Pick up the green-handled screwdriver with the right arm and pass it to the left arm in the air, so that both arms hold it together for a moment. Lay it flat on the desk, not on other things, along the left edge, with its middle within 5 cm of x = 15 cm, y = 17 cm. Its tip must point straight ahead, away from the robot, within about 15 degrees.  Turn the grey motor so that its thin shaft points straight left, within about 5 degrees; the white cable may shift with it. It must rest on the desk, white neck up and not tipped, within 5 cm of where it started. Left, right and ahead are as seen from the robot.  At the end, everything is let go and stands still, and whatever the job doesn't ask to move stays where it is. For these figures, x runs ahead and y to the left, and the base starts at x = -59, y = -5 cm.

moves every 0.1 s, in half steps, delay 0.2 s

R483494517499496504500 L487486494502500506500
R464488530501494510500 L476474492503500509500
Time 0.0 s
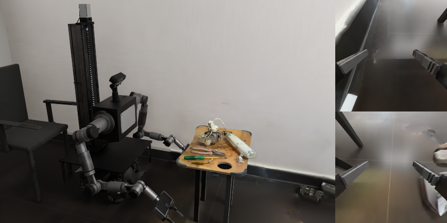C520 R517797595572566479470502405092e393758629 L567810782572566478468503405093e446760826 E500530

R443482550502492516500 L460458482506500517495
R427476564500488519500 L447446476506500523495
R417474572502486523495 L439434471507500525492
R415474577502484525495 L434430468507500527494
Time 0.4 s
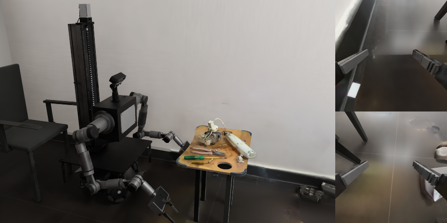C520 R507792606566573484477500403092e390758630 L559802778563575481469502405090e448760822 E500530

R415472579502484523494 L433428466507500527492
R415470577502486523500 L435428466509500525494
R449484543501492515495e503500503 L466458480505500513493e539490467
R488496508e500500500 L494488496501502504494e526496512
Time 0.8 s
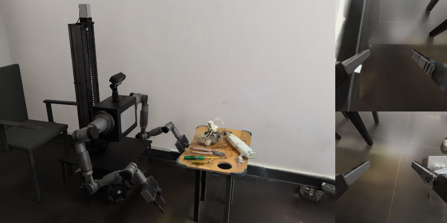C520 R488787623553585493489498401086e388758631 L543787771547587486469501405081e456759812 E500530

R464488530501494510500 L471470489505502513500
R465486532501496508500e503500503 L472470487504500511500e538488480
R489494510e501500502 L495486493e525494510
R463488532501494510500 L473470490504500511500
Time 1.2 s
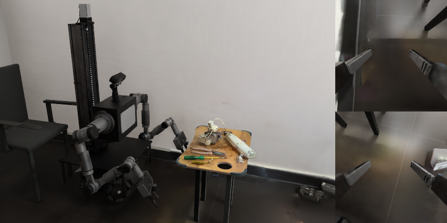C520 R482785630548588496494499400084e390759632 L539781767541590486468500405077e463757807 E500530

R464488530501494510500e512500504 L473470488505502513500e538484476
R491494510e505500502 L495486491e527492505
R469490526501496508500 L478478491503500509500
R469490526501494508500e510500505 L478478493503500508500e528486484
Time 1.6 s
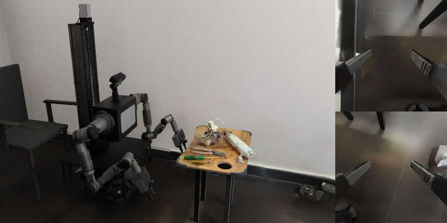C520 R477783634544590498497499400084e391759633 L535778766536593488469500405077e470754804 E500530

R492496507e506500500 L496488495e523492511
R469490526499496509500 L480478492503500509500
R469490526499496509500e515498507 L480478490503502509494e529482479
R478490522500496506500 L485478488503502508494
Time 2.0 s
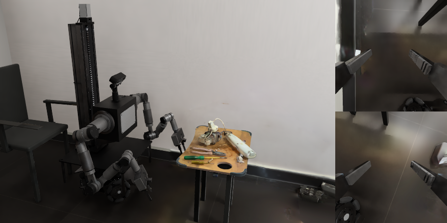C520 R471781639538592499501499400084e392758634 L530773765530595490469500405077e474752803 E500530

R487494511e508498504 L491488499e518490496
R482492515501498504500 L487484494502500506500
R487496511 L490490497
R496498501 L499496498
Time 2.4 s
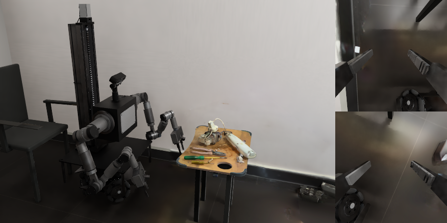C520 R466779643535594501504499400084e395758635 L527770763525596492469500405072e478750799 E500530

hold
hold
R499486498e502486499 L501486502e501486504
R499474498e502472499 L501472502e501472504
R501468497e494460500 L502466499e494462506
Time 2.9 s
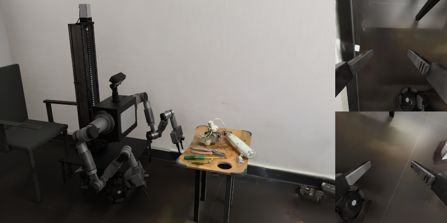C520 R466778644534594501504500400084e395757636 L526768762525597492469500405072e479747798 E500530

R501464497e494454500 L501464502e492460507
R501462497e500460500 L501464502e496462506
R499464498e502462499 L503466501e499464503
R499464498e502464499 L503466501e499466503
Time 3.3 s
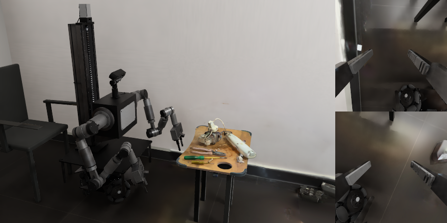C520 R466771644535594501504500400084e395750636 L526761762524597492469499405072e479741798 E500530

R501464497e502462499 L501464502e499464503
R501464497e502462499 L501464502e499464503
R499464498e502464499 L501466502e499464503
R499466498e502464499 L501466502e499466503
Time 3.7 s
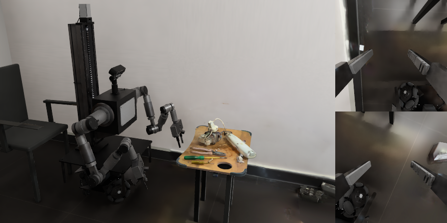C520 R466764644534594501504500400084e395743636 L526754762524597492469500405072e479734798 E500530

R499466498e502464499 L501464502e499464503
R500464500e502462499 L501464502e499464503
R502464499e502462499 L502464499e499464503
R501464497e503462501 L502466499e499464503
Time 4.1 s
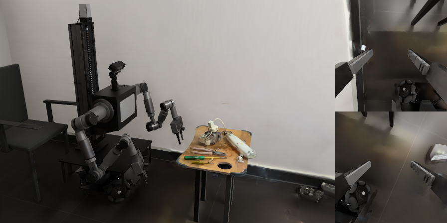C520 R466757644534594501504500400084e395737636 L526747762524597492469499405072e479727798 E500530

R499464498e502464499 L501466502e499466503
R499464498e502464499 L501464502e499464503
R501464497e502462499 L501464502e499464503
R501464497e502462499 L501466502e499464504
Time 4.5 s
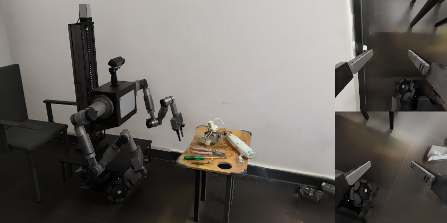C520 R466750644534594501504500400084e395729636 L526740762524597492469500405072e479720798 E500530

R499464498e502464499 L503466501e499464503
R499464498e502464499 L503464501e499464503
R501464497e502462499 L501464502e499464503
R501466497e502462499 L501464502e499464503
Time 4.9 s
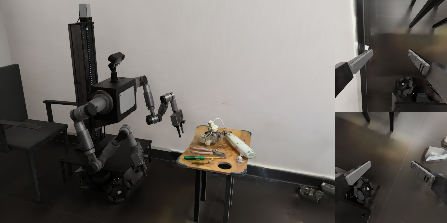C520 R466743644534594501504500400084e395722636 L526733762524597492469500405072e479713798 E500530

R499464498e502464499 L501464502e499464503
R499464498e503464501 L501466502e499464503
R501464497e503462501 L501466502e499464503
R502464499e502462499 L502464499e499464503
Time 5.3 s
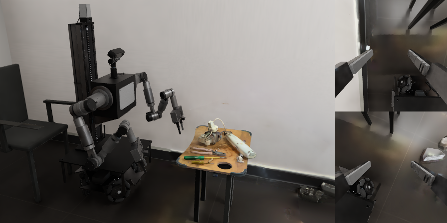C520 R466736644534594501504500400084e395715636 L526726762524597492469500405072e479706798 E500530

R500464500e502462499 L503464501e499464503
R499466498e502464499 L501464502e499466503
R499466498e502464499 L501466502e499466503
R501464497e502462499 L501466502e499466504
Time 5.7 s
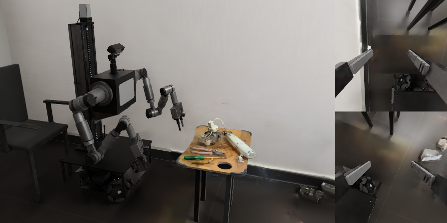C520 R466729644534594501504500400084e395708636 L526719762524597492469500405072e479699798 E500530

R501464497e502462499 L501464502e499464503
R499464498e502462499 L501464502e499464503
R499464498e502462499 L503466501e499464503
R501464497e502462499 L503466501e499464503
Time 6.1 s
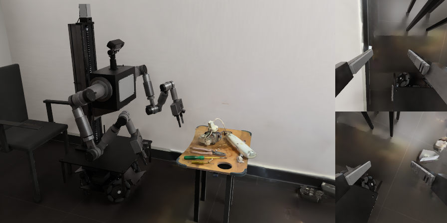C520 R466722644534594501504500400084e395701636 L526712762524597492469500405072e479692798 E500530

R501464497e503462501 L500464500e499464503
R499464498e502464499 L500464500e499464503
R499464498e502464499 L501464502e499466503
R499464498e502464499 L501464502e499466503
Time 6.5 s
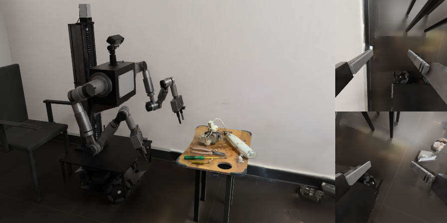C520 R466715644534594501504500400084e395694636 L526705762524597492469500405072e479685798 E500530

R501464497e502462499 L501466502e499464503
R501464497e502462499 L503466501e499464504
R499466498e502464499 L503464501e499464503
R499466498e502464499 L501464502e499464503
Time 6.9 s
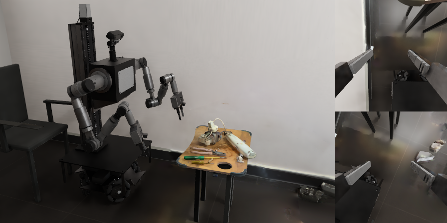C520 R466708644534594501504500400084e395687636 L526698762524597492469500405072e479678798 E500530

R502464499e503462501 L501466502e499464503
R500464500e503462501 L501464502e499464503
R499464498e502462499 L501464502e499464503
R501464497e502462499 L503466501e499464503
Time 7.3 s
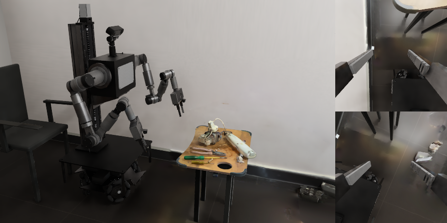C520 R466701644534594501504500400084e395680636 L526691762524597492469500405072e479671798 E500530

R501464497e502462499 L502464499e499464503
R499464498e502464499 L501464502e499464503
R499464498e502464499 L501464502e499466503
R499464498e502464499 L501466502e499466503
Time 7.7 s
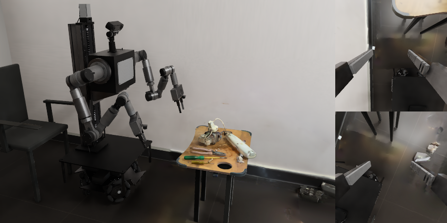C520 R466694644534594501504500400084e395673636 L526684762524597492469500405072e479664798 E500530

R501464497e502464499 L501466502e499464503
R501464497e502462499 L501464502e499464503
R499464498e502462499 L502464499e499464503
R499464498e502464499 L502464499e499464503
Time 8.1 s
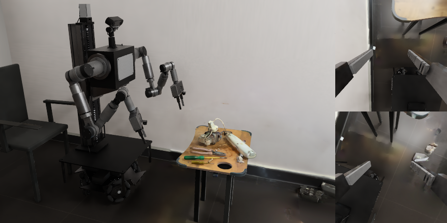C520 R466687644534594501504500400084e395667636 L526677762524597492469500405072e479657798 E500530

R499474498e502472499 L501472502e499474504
R501488497e502486499 L501488502e499488504
Re500492500 Le495496504
Re498494501 Le495496504
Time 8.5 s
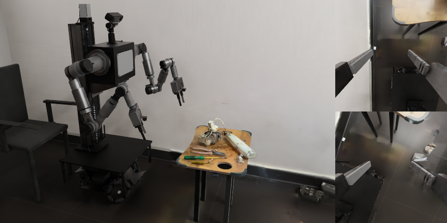C520 R466683644534594501504500400084e395662636 L527672762525597492469500405072e480652798 E500530

Re498494501 Le496496506
Re497494499 Le496496506
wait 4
B505500500
B510500500
B515500500
B518500500
B519500500
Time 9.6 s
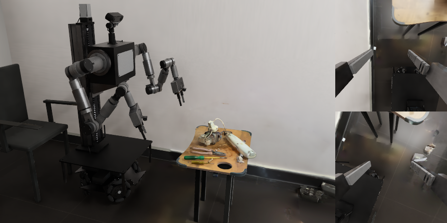C520 R467682643534594501504500400084e397662635 L528672761525597491469500405072e481652797 E500530

B519500500
B519500500
B519500500
B518500500
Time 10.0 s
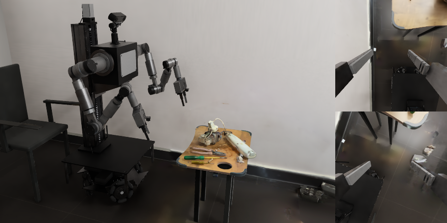C520 R472682642534594501504500400084e402662633 L533672760525597491469500405072e486652796 E500530

B518500500
B518500500
B518500500
B519500500
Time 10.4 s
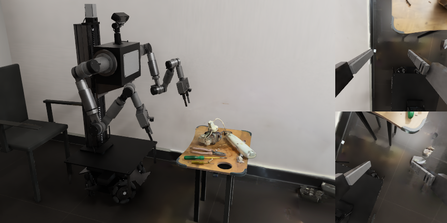C520 R477682640534594501504500400084e407662632 L538672758525597491469500405072e491652794 E500530

B519500500
B519500500
B519500500
B519500500
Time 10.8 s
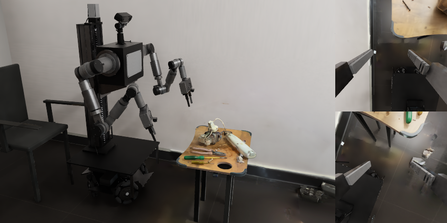C520 R482682638534594501504500400084e412662630 L543672756525597491469500405072e496652792 E500530

B518500500
B518500500
B518500500
B519500500
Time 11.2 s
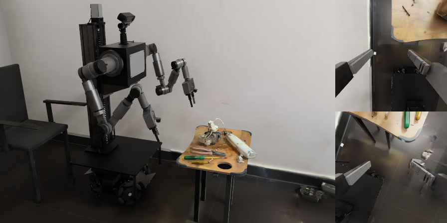C520 R487682637534594501504500400084e416662628 L547672755525597491469500405072e500652790 E500530

B519500500
B519500500
B519500500
B518500500
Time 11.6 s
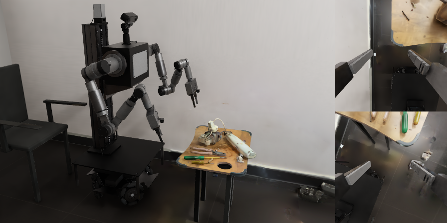C520 R492682635534594501504500400084e421662627 L552672753525597491469500405072e505652789 E500530

B518500500
B518500500
B519500500
B519500500
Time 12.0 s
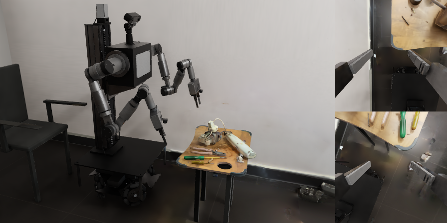C520 R496682633534594501504500400084e426662625 L557672751525597491469500405072e510652787 E500530

B519500500
B519500500
B518500500
B518500500
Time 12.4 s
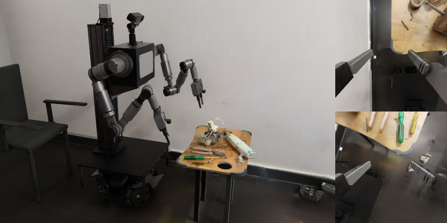C520 R501682632534594501504500400084e431662623 L562672749525597491469500405072e515652785 E500530

B518500500
B519500500
B519500500
B519500500
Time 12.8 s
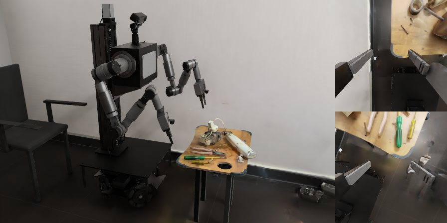C520 R506682630534594501504500400084e436662622 L567672748525597491469500405072e520652784 E500530

B519500500
B518500500
B518500500
B518500500
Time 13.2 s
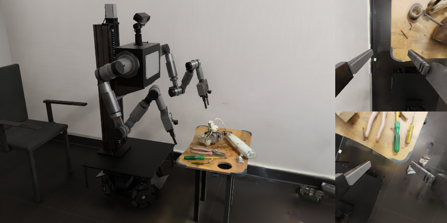C520 R511682628534594501504500400084e440662620 L572672746525597491469500405072e524652782 E500530

B519500500
B519500500
B519500500
B519500500
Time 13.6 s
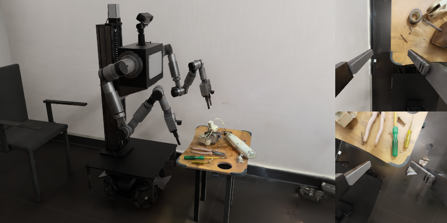C520 R516682626534594501504500400084e445662618 L576672744525597491469500405072e529652780 E500530

B518500500
B518500500
B518500500
B519500500
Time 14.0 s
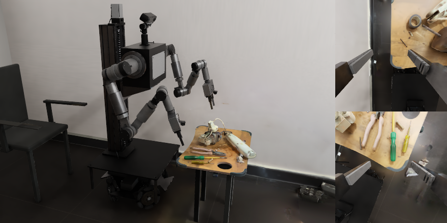C520 R520682625534594501504500400084e450662616 L581672743525597491469500405072e534652779 E500530

B519500500
B519500500
B514500500
B509500500
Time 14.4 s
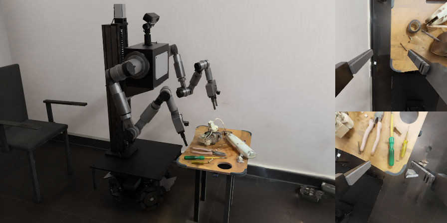C520 R525682623534594501504500400084e454662615 L586672741525597491469500405072e538652777 E500530

hold
hold
hold
hold
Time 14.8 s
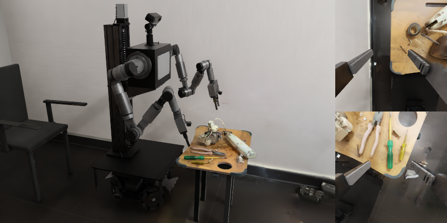C520 R527682622534594501504500400084e457662614 L588672740525597491469500405072e541652776 E500532

E500600
E500600
E500558
E500514
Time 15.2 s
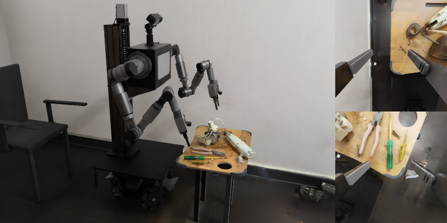C520 R527682622534594501504500400084e457662614 L588672740525597491469500405072e541652776 E500541

hold
hold
R505518502501500502487
R512536504501500502487
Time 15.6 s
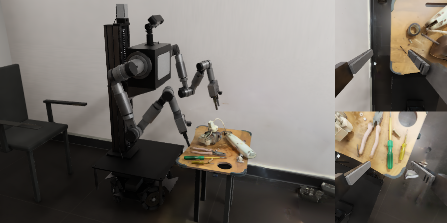C520 R527682622534594501504500400084e456662614 L588672740525597491469500405072e541652776 E500550

R517554507500502500477
R522566507498502501482
R515562505499500503486
R507550502500500500492
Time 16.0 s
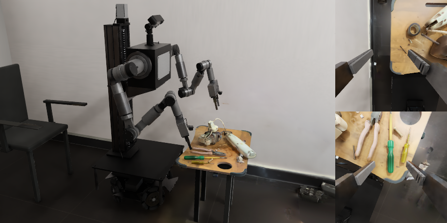C520 R531693623534594501503500400058e452663615 L588672740525597491469500405072e541652776 E500550

R503542501500500500495
R500538500
R500520500
R498506501
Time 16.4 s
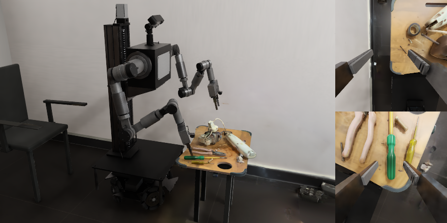C520 R533702624534594501503500400052e447664616 L588672740525597491469500405072e541652776 E500550

hold
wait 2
R500504500
R500508500
R500508500
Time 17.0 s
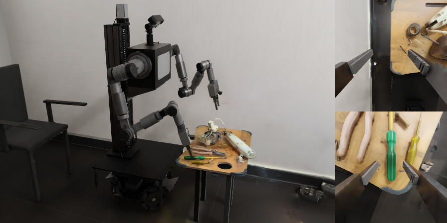C520 R532703624534594501503500400052e446664616 L588672740525597491469500405072e541652776 E500550

R500508500
R498510501
R498508501
R500508500
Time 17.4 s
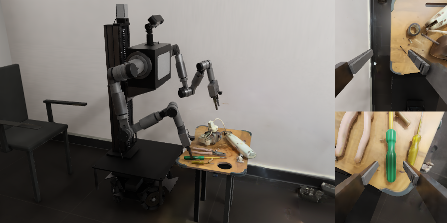C520 R532705624534594501503500400051e445664616 L588672740525597491469500405072e541652776 E500550

R500510500
R500510500
R500506500
R500504500
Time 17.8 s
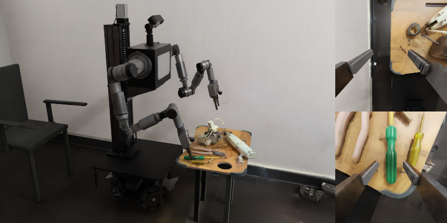C520 R532707624534594501503500400051e444664616 L588672740525597491469500405072e541652776 E500550

R500504500
R500504500
R500504500
R498504501
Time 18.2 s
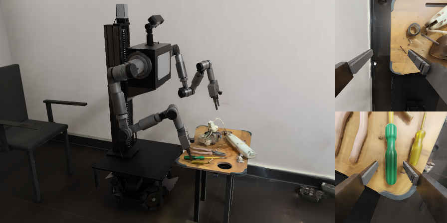C520 R532708624534594501503500400051e443664616 L588672740525597491469500405072e541652776 E500550

R498504501
R500504500
R500506500
R500506500
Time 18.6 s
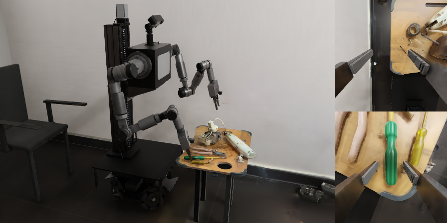C520 R532709624534594501503500400051e443664616 L588672740525597491469500405072e541652776 E500550

hold
hold
R500498500
hold
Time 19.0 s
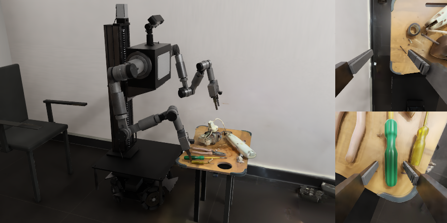C520 R532710624534594501502500400052e442664616 L588672740525597491469500405072e541652776 E500550

R500498500502500499460
R500498500502500499460
R500500500500500500460
R500498500500500500472
R500498500500500500479
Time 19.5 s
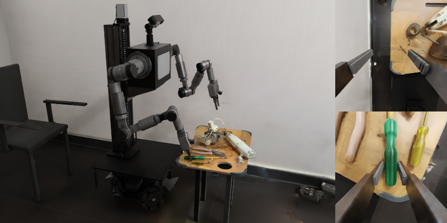C520 R532710624534594501503500400022e442664616 L588672740525597491469500405072e541652776 E500550

R500500500500500500479
R500500500500500500479
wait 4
R500478500 L497488491494500502500
R501456502 L491480480491502503500
R501432504 L487468469486502507500
R504414505 L484460461482502509500
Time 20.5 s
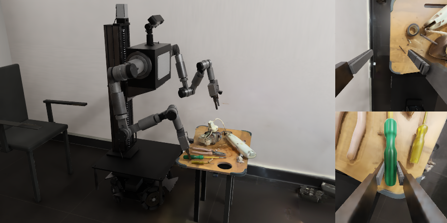C520 R532706624533594501503500400022e445663616 L587670739523597488469496405072e541651774 E500550

R507392514504502499490 L481452447476502511500
R510378522508504497490 L477446440474502511500
R517384547522510496490 L475448435472500512500
R523398570533514497490 L472454432471500514500
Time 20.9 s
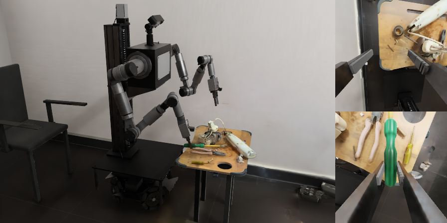C520 R532685626533594503502502400022e459661619 L583661728516595473468479408072e541648765 E500550

R527418584541518496490 L468460428471500514495
R529434587545520495490 L468466427470500513495
R529446600545518495490 L466474423470498513492
R532452610545518495490 L464482422472498512493
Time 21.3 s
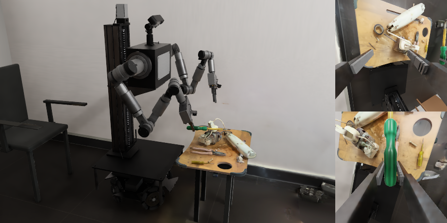C520 R538667643538589524489530405022e473656630 L577653714507588453472457414069e538644755 E500550

R533464618542516494490 L465488425474498511491e464512494
R535476623538516495490 L466494427475496513493e463518503
R533488618532512495490 L470498439478498510493
R533494611527510493490 L475498447482498509495
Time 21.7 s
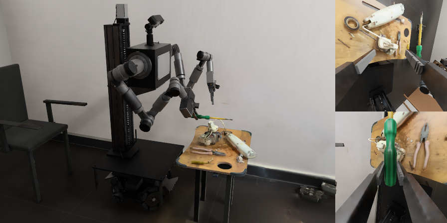C520 R545659667546577545479558422022e470653647 L570650698501578437478439424059e530645751 E500550

R525498582520508495490 L480498460487498507495
R515498560514504497490 L486498471491500505500e491514518
R508498529506502498490e489500504 L493500486494500502500e503512520
R501498508e499504492
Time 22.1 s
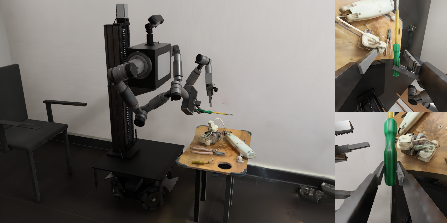C520 R551658684551568553477570433022e461651659 L565649688498570429482430431054e524647751 E500550

hold
hold
hold
L498514484
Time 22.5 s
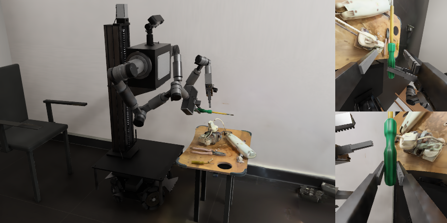C520 R550659686551568553476570433022e460652659 L565650688498570428482429431054e524649753 E500550

L498528469
L497532467
L497532467e496516525
L498528471e501516527
L500528475
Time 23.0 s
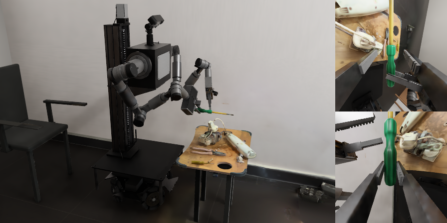C520 R550659686551568553476570433022e460652659 L565655681498569428482429432054e522650754 E500550

L499514485
L499504498
L500500500499500498460
L500500500499500498460
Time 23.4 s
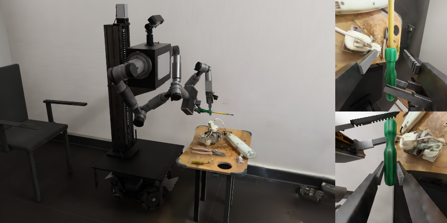C520 R550659686551568553476570433022e460652659 L565659678498570428482429432054e521652757 E500550

L500500500500500500460
L500498500500500500470
L500498500500500500481
L500500500500500500481
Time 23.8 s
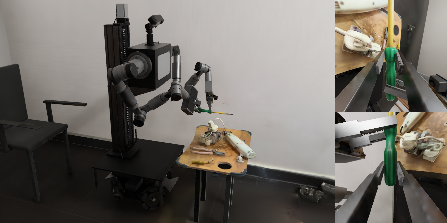C520 R550659686551568553476570433022e460652659 L565659678498570428482429432021e521652757 E500550

L500500500500500500481
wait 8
R500500500500500500529
R500500500500500500529
R500500500500500500523
R500500500500500500510
hold
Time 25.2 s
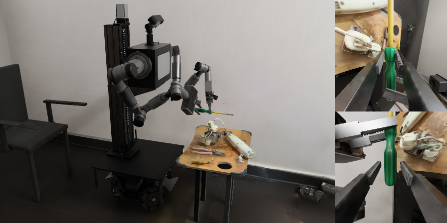C520 R550659686551568553476571433050e460652659 L565659678498570428482429432021e521652757 E500550

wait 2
R487484488 L507494521
R474466473 L513488542502500499490
R476462462493490498500 L525492570515500495490
R483466457485478495500 L533498592526502489490
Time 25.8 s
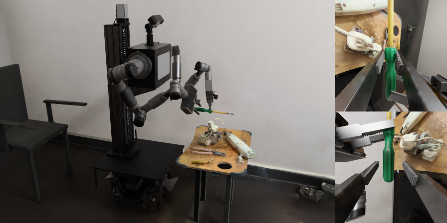C520 R548655684552567553477570433050e463652657 L566658682498570428482429432021e524652758 E500550

R500484464476470492500 L537502606533502486490
R514500474471466491500 L539506611538504487490
R519506476471464491500 L542506614538504487490
R519506476471462491500 L542506614540502486490
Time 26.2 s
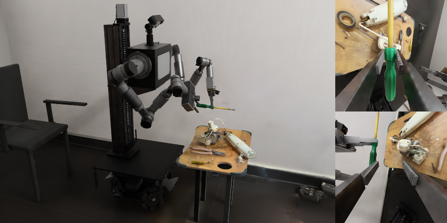C520 R547651676544573552495560420050e475651649 L573659704503585447475449418021e535650762 E500550

R519506476471462491500 L540520607538502487490
R519506476471464491500 L537532599536502487490
R520508478471464491500 L528558579532502489490
R522508477471462491500 L521578558528500490490
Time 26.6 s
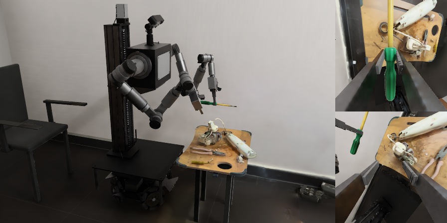C520 R551653672536581547523541412050e486648638 L581663726511595471470476408021e544649770 E500550

R523512481473462488500 L509600533521500495490
R524516489476462487500 L505614513516500497490e467532558
R528526501479460488500 L499614504514498497490
R531532508481460488500 L499606503512498498490
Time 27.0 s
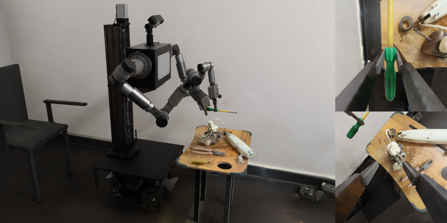C520 R555656668530587540551520417050e493645630 L584683734516598487468493405021e541653782 E500550

R535538520485460486500 L498584501508500499490
R535544528489460487500 L498564501
R529540528493466487500 L500550500
R526534525495472491500 L499544503
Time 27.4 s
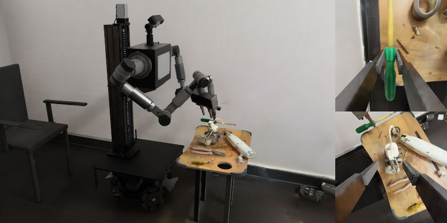C520 R562664672526589538576505435050e495643626 L584701734517598494469499405021e536657788 E500550

R514518514497486497500 L500522500
R504502505 L500506500
hold
hold
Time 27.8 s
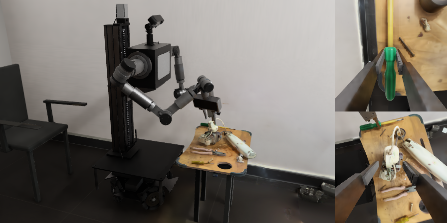C520 R565669675525589539584501445050e496643626 L584707734517598494469500405021e534658790 E500550

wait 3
L500502500
L500504500
L500504500
L501506502
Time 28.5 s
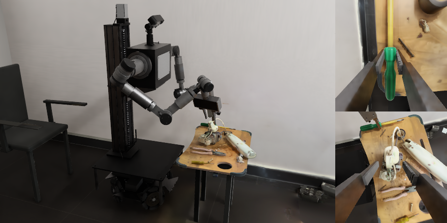C520 R565669675525589539584501445050e496643626 L584707734517598494469499405021e534658790 E500550

L501506502
L500506500
L498504501
L498504501
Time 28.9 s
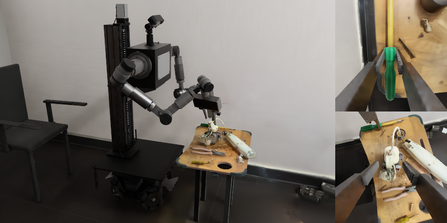C520 R565669675525589539584501445050e496643626 L584708734517598494469499405021e533659791 E500550

L500506500
L500506500
L500506500
L500504500
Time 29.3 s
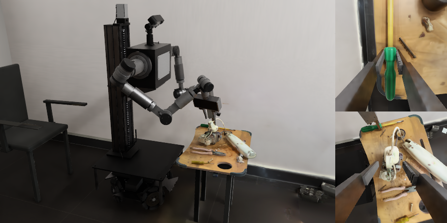C520 R565669675525589539584501445050e496643626 L584709734517598494469499405021e533659791 E500550

L500500500
hold
L500500500
hold
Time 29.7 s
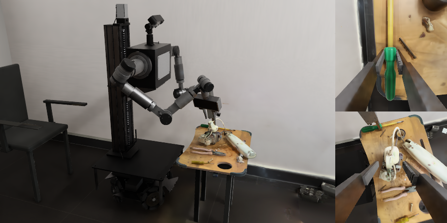C520 R565669675525589539584501445050e496643626 L584709734517598494469499405021e533659791 E500550

L498500501500500500516
L498500501500500500516
L500500500500500500511
hold
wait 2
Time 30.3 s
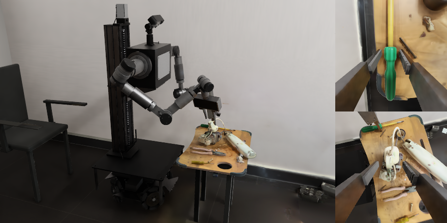C520 R565669675525589539584501445050e496643626 L584709734517598494469499405036e533659791 E500550

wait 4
R501512502 L498480501
R499522504499500498500 L497460503
R503526508 L496436508
R503526509 L495418510499500498500
R506524511 L498406520498502494500
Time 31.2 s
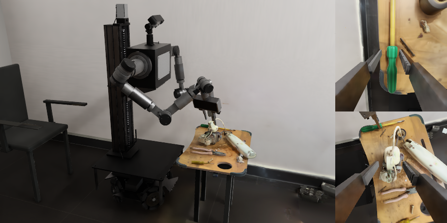C520 R566671677526588539584500445050e495644626 L584702735517598494469500405036e535658790 E500550

R506524511 L501402527497502492500
R506524511 L504410528497500492500
R508524510 L504420528497500492500
R508522510 L504440522498502494500
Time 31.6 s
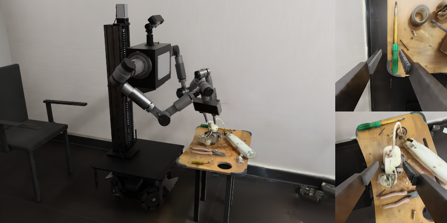C520 R567677679526588539583500445050e493646627 L583682740522597492469500405036e540655787 E500550

R506522511 L503458516
R502512506 L503478508
L500494500
hold
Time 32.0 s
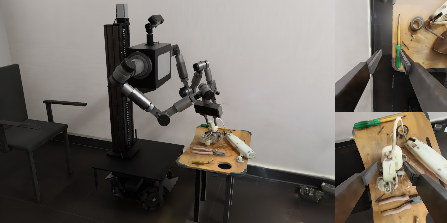C520 R568681680526588539583500445050e492646628 L584673744524597491468499405036e544653786 E500550

hold
R500500500500500500460
R500500500500500500460
R500500500500500500460
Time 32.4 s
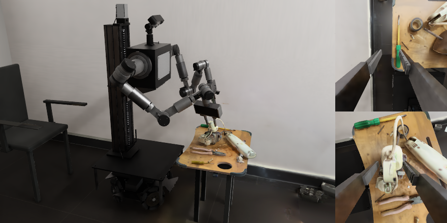C520 R568681680526588539583500445040e492646628 L584673744524597491468499405036e544653785 E500550

R500500500500500500473
R500500500500500500482
R500500500500500500482
R500500500499500498482
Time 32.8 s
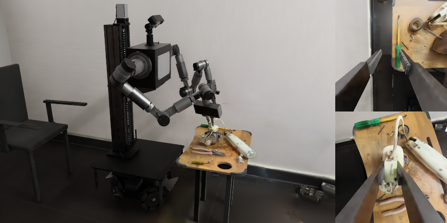C520 R568681681526588539583500445019e492646628 L584673744524597491468499405036e544653785 E500550

hold
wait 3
R502492499500496500490
R502484499500492500490
R502488499500482500490
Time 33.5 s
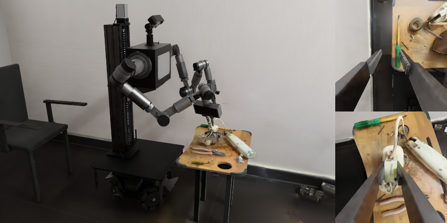C520 R568681681526588539584500446019e493646628 L584673744524597491468499405036e544653785 E500550

R501494497500472500490
R503496497502470499490
R503496497502470499490
R504496499500470500490
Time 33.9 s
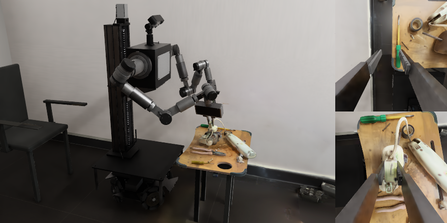C520 R568681679518589542592500462019e496643626 L584673744524597491468499405036e544653785 E500550

R504496499500470500490
R504498499500474500490
R502500499500480500490
R501504502502490499490
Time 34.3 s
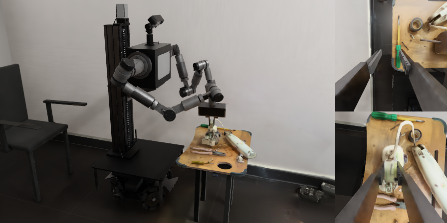C520 R568681679508589545598500483019e501638623 L584673744524597491468499405036e544653785 E500550

R501508502
R500506500
hold
hold
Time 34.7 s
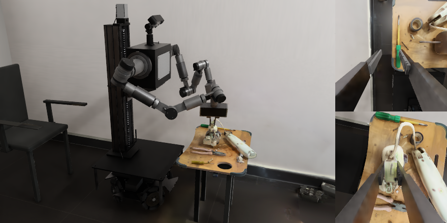C520 R569681679507588546599499487019e503637623 L584673744524597491468499405036e544653785 E500550

hold
R500500500500498500533
R500500500500498500533
R500500500499502503526
R500500500500500500513
R500498500
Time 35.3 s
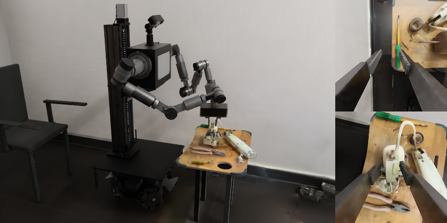C520 R569681679506588547599499488049e502637623 L584673744524597491468499405036e544653785 E500550

hold
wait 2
R499478490
R496456478
R492430460
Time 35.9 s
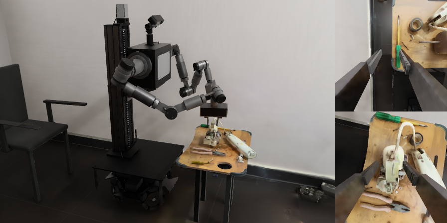C520 R569680679506588547599499489050e503636622 L584673744524597491468499405036e544653785 E500550

R488414447
R476420437
R461432431
R466454444
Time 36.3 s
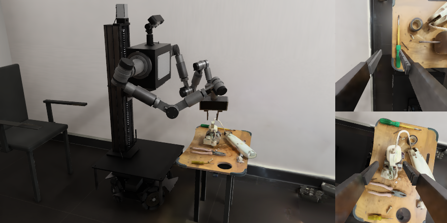C520 R566664668507588547599498489050e505633617 L584673744524597491468499405036e544653785 E500550

R475470460e497502492
R486484479e499502504
R496496495
hold
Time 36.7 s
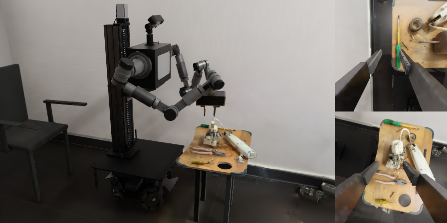C520 R560656659507588547599498488050e505633613 L584673744524597491468499405036e544653785 E500550

hold
hold
hold
hold
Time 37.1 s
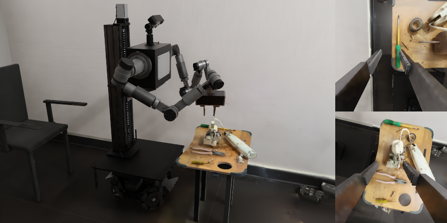C520 R560656659507588547599498488050e505633613 L584673744524597491468499405036e544653785 E500550

hold
hold
hold
hold
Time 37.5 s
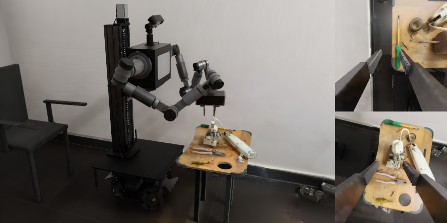C520 R560656659507588547599498488050e505633613 L584673744524597491468499405036e544653785 E500550

hold
hold
hold
hold
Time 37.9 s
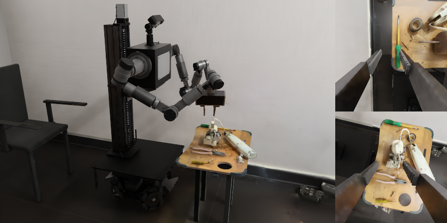C520 R560656659507588547599498488050e505633613 L584673744524597491468499405036e544653785 E500550

done
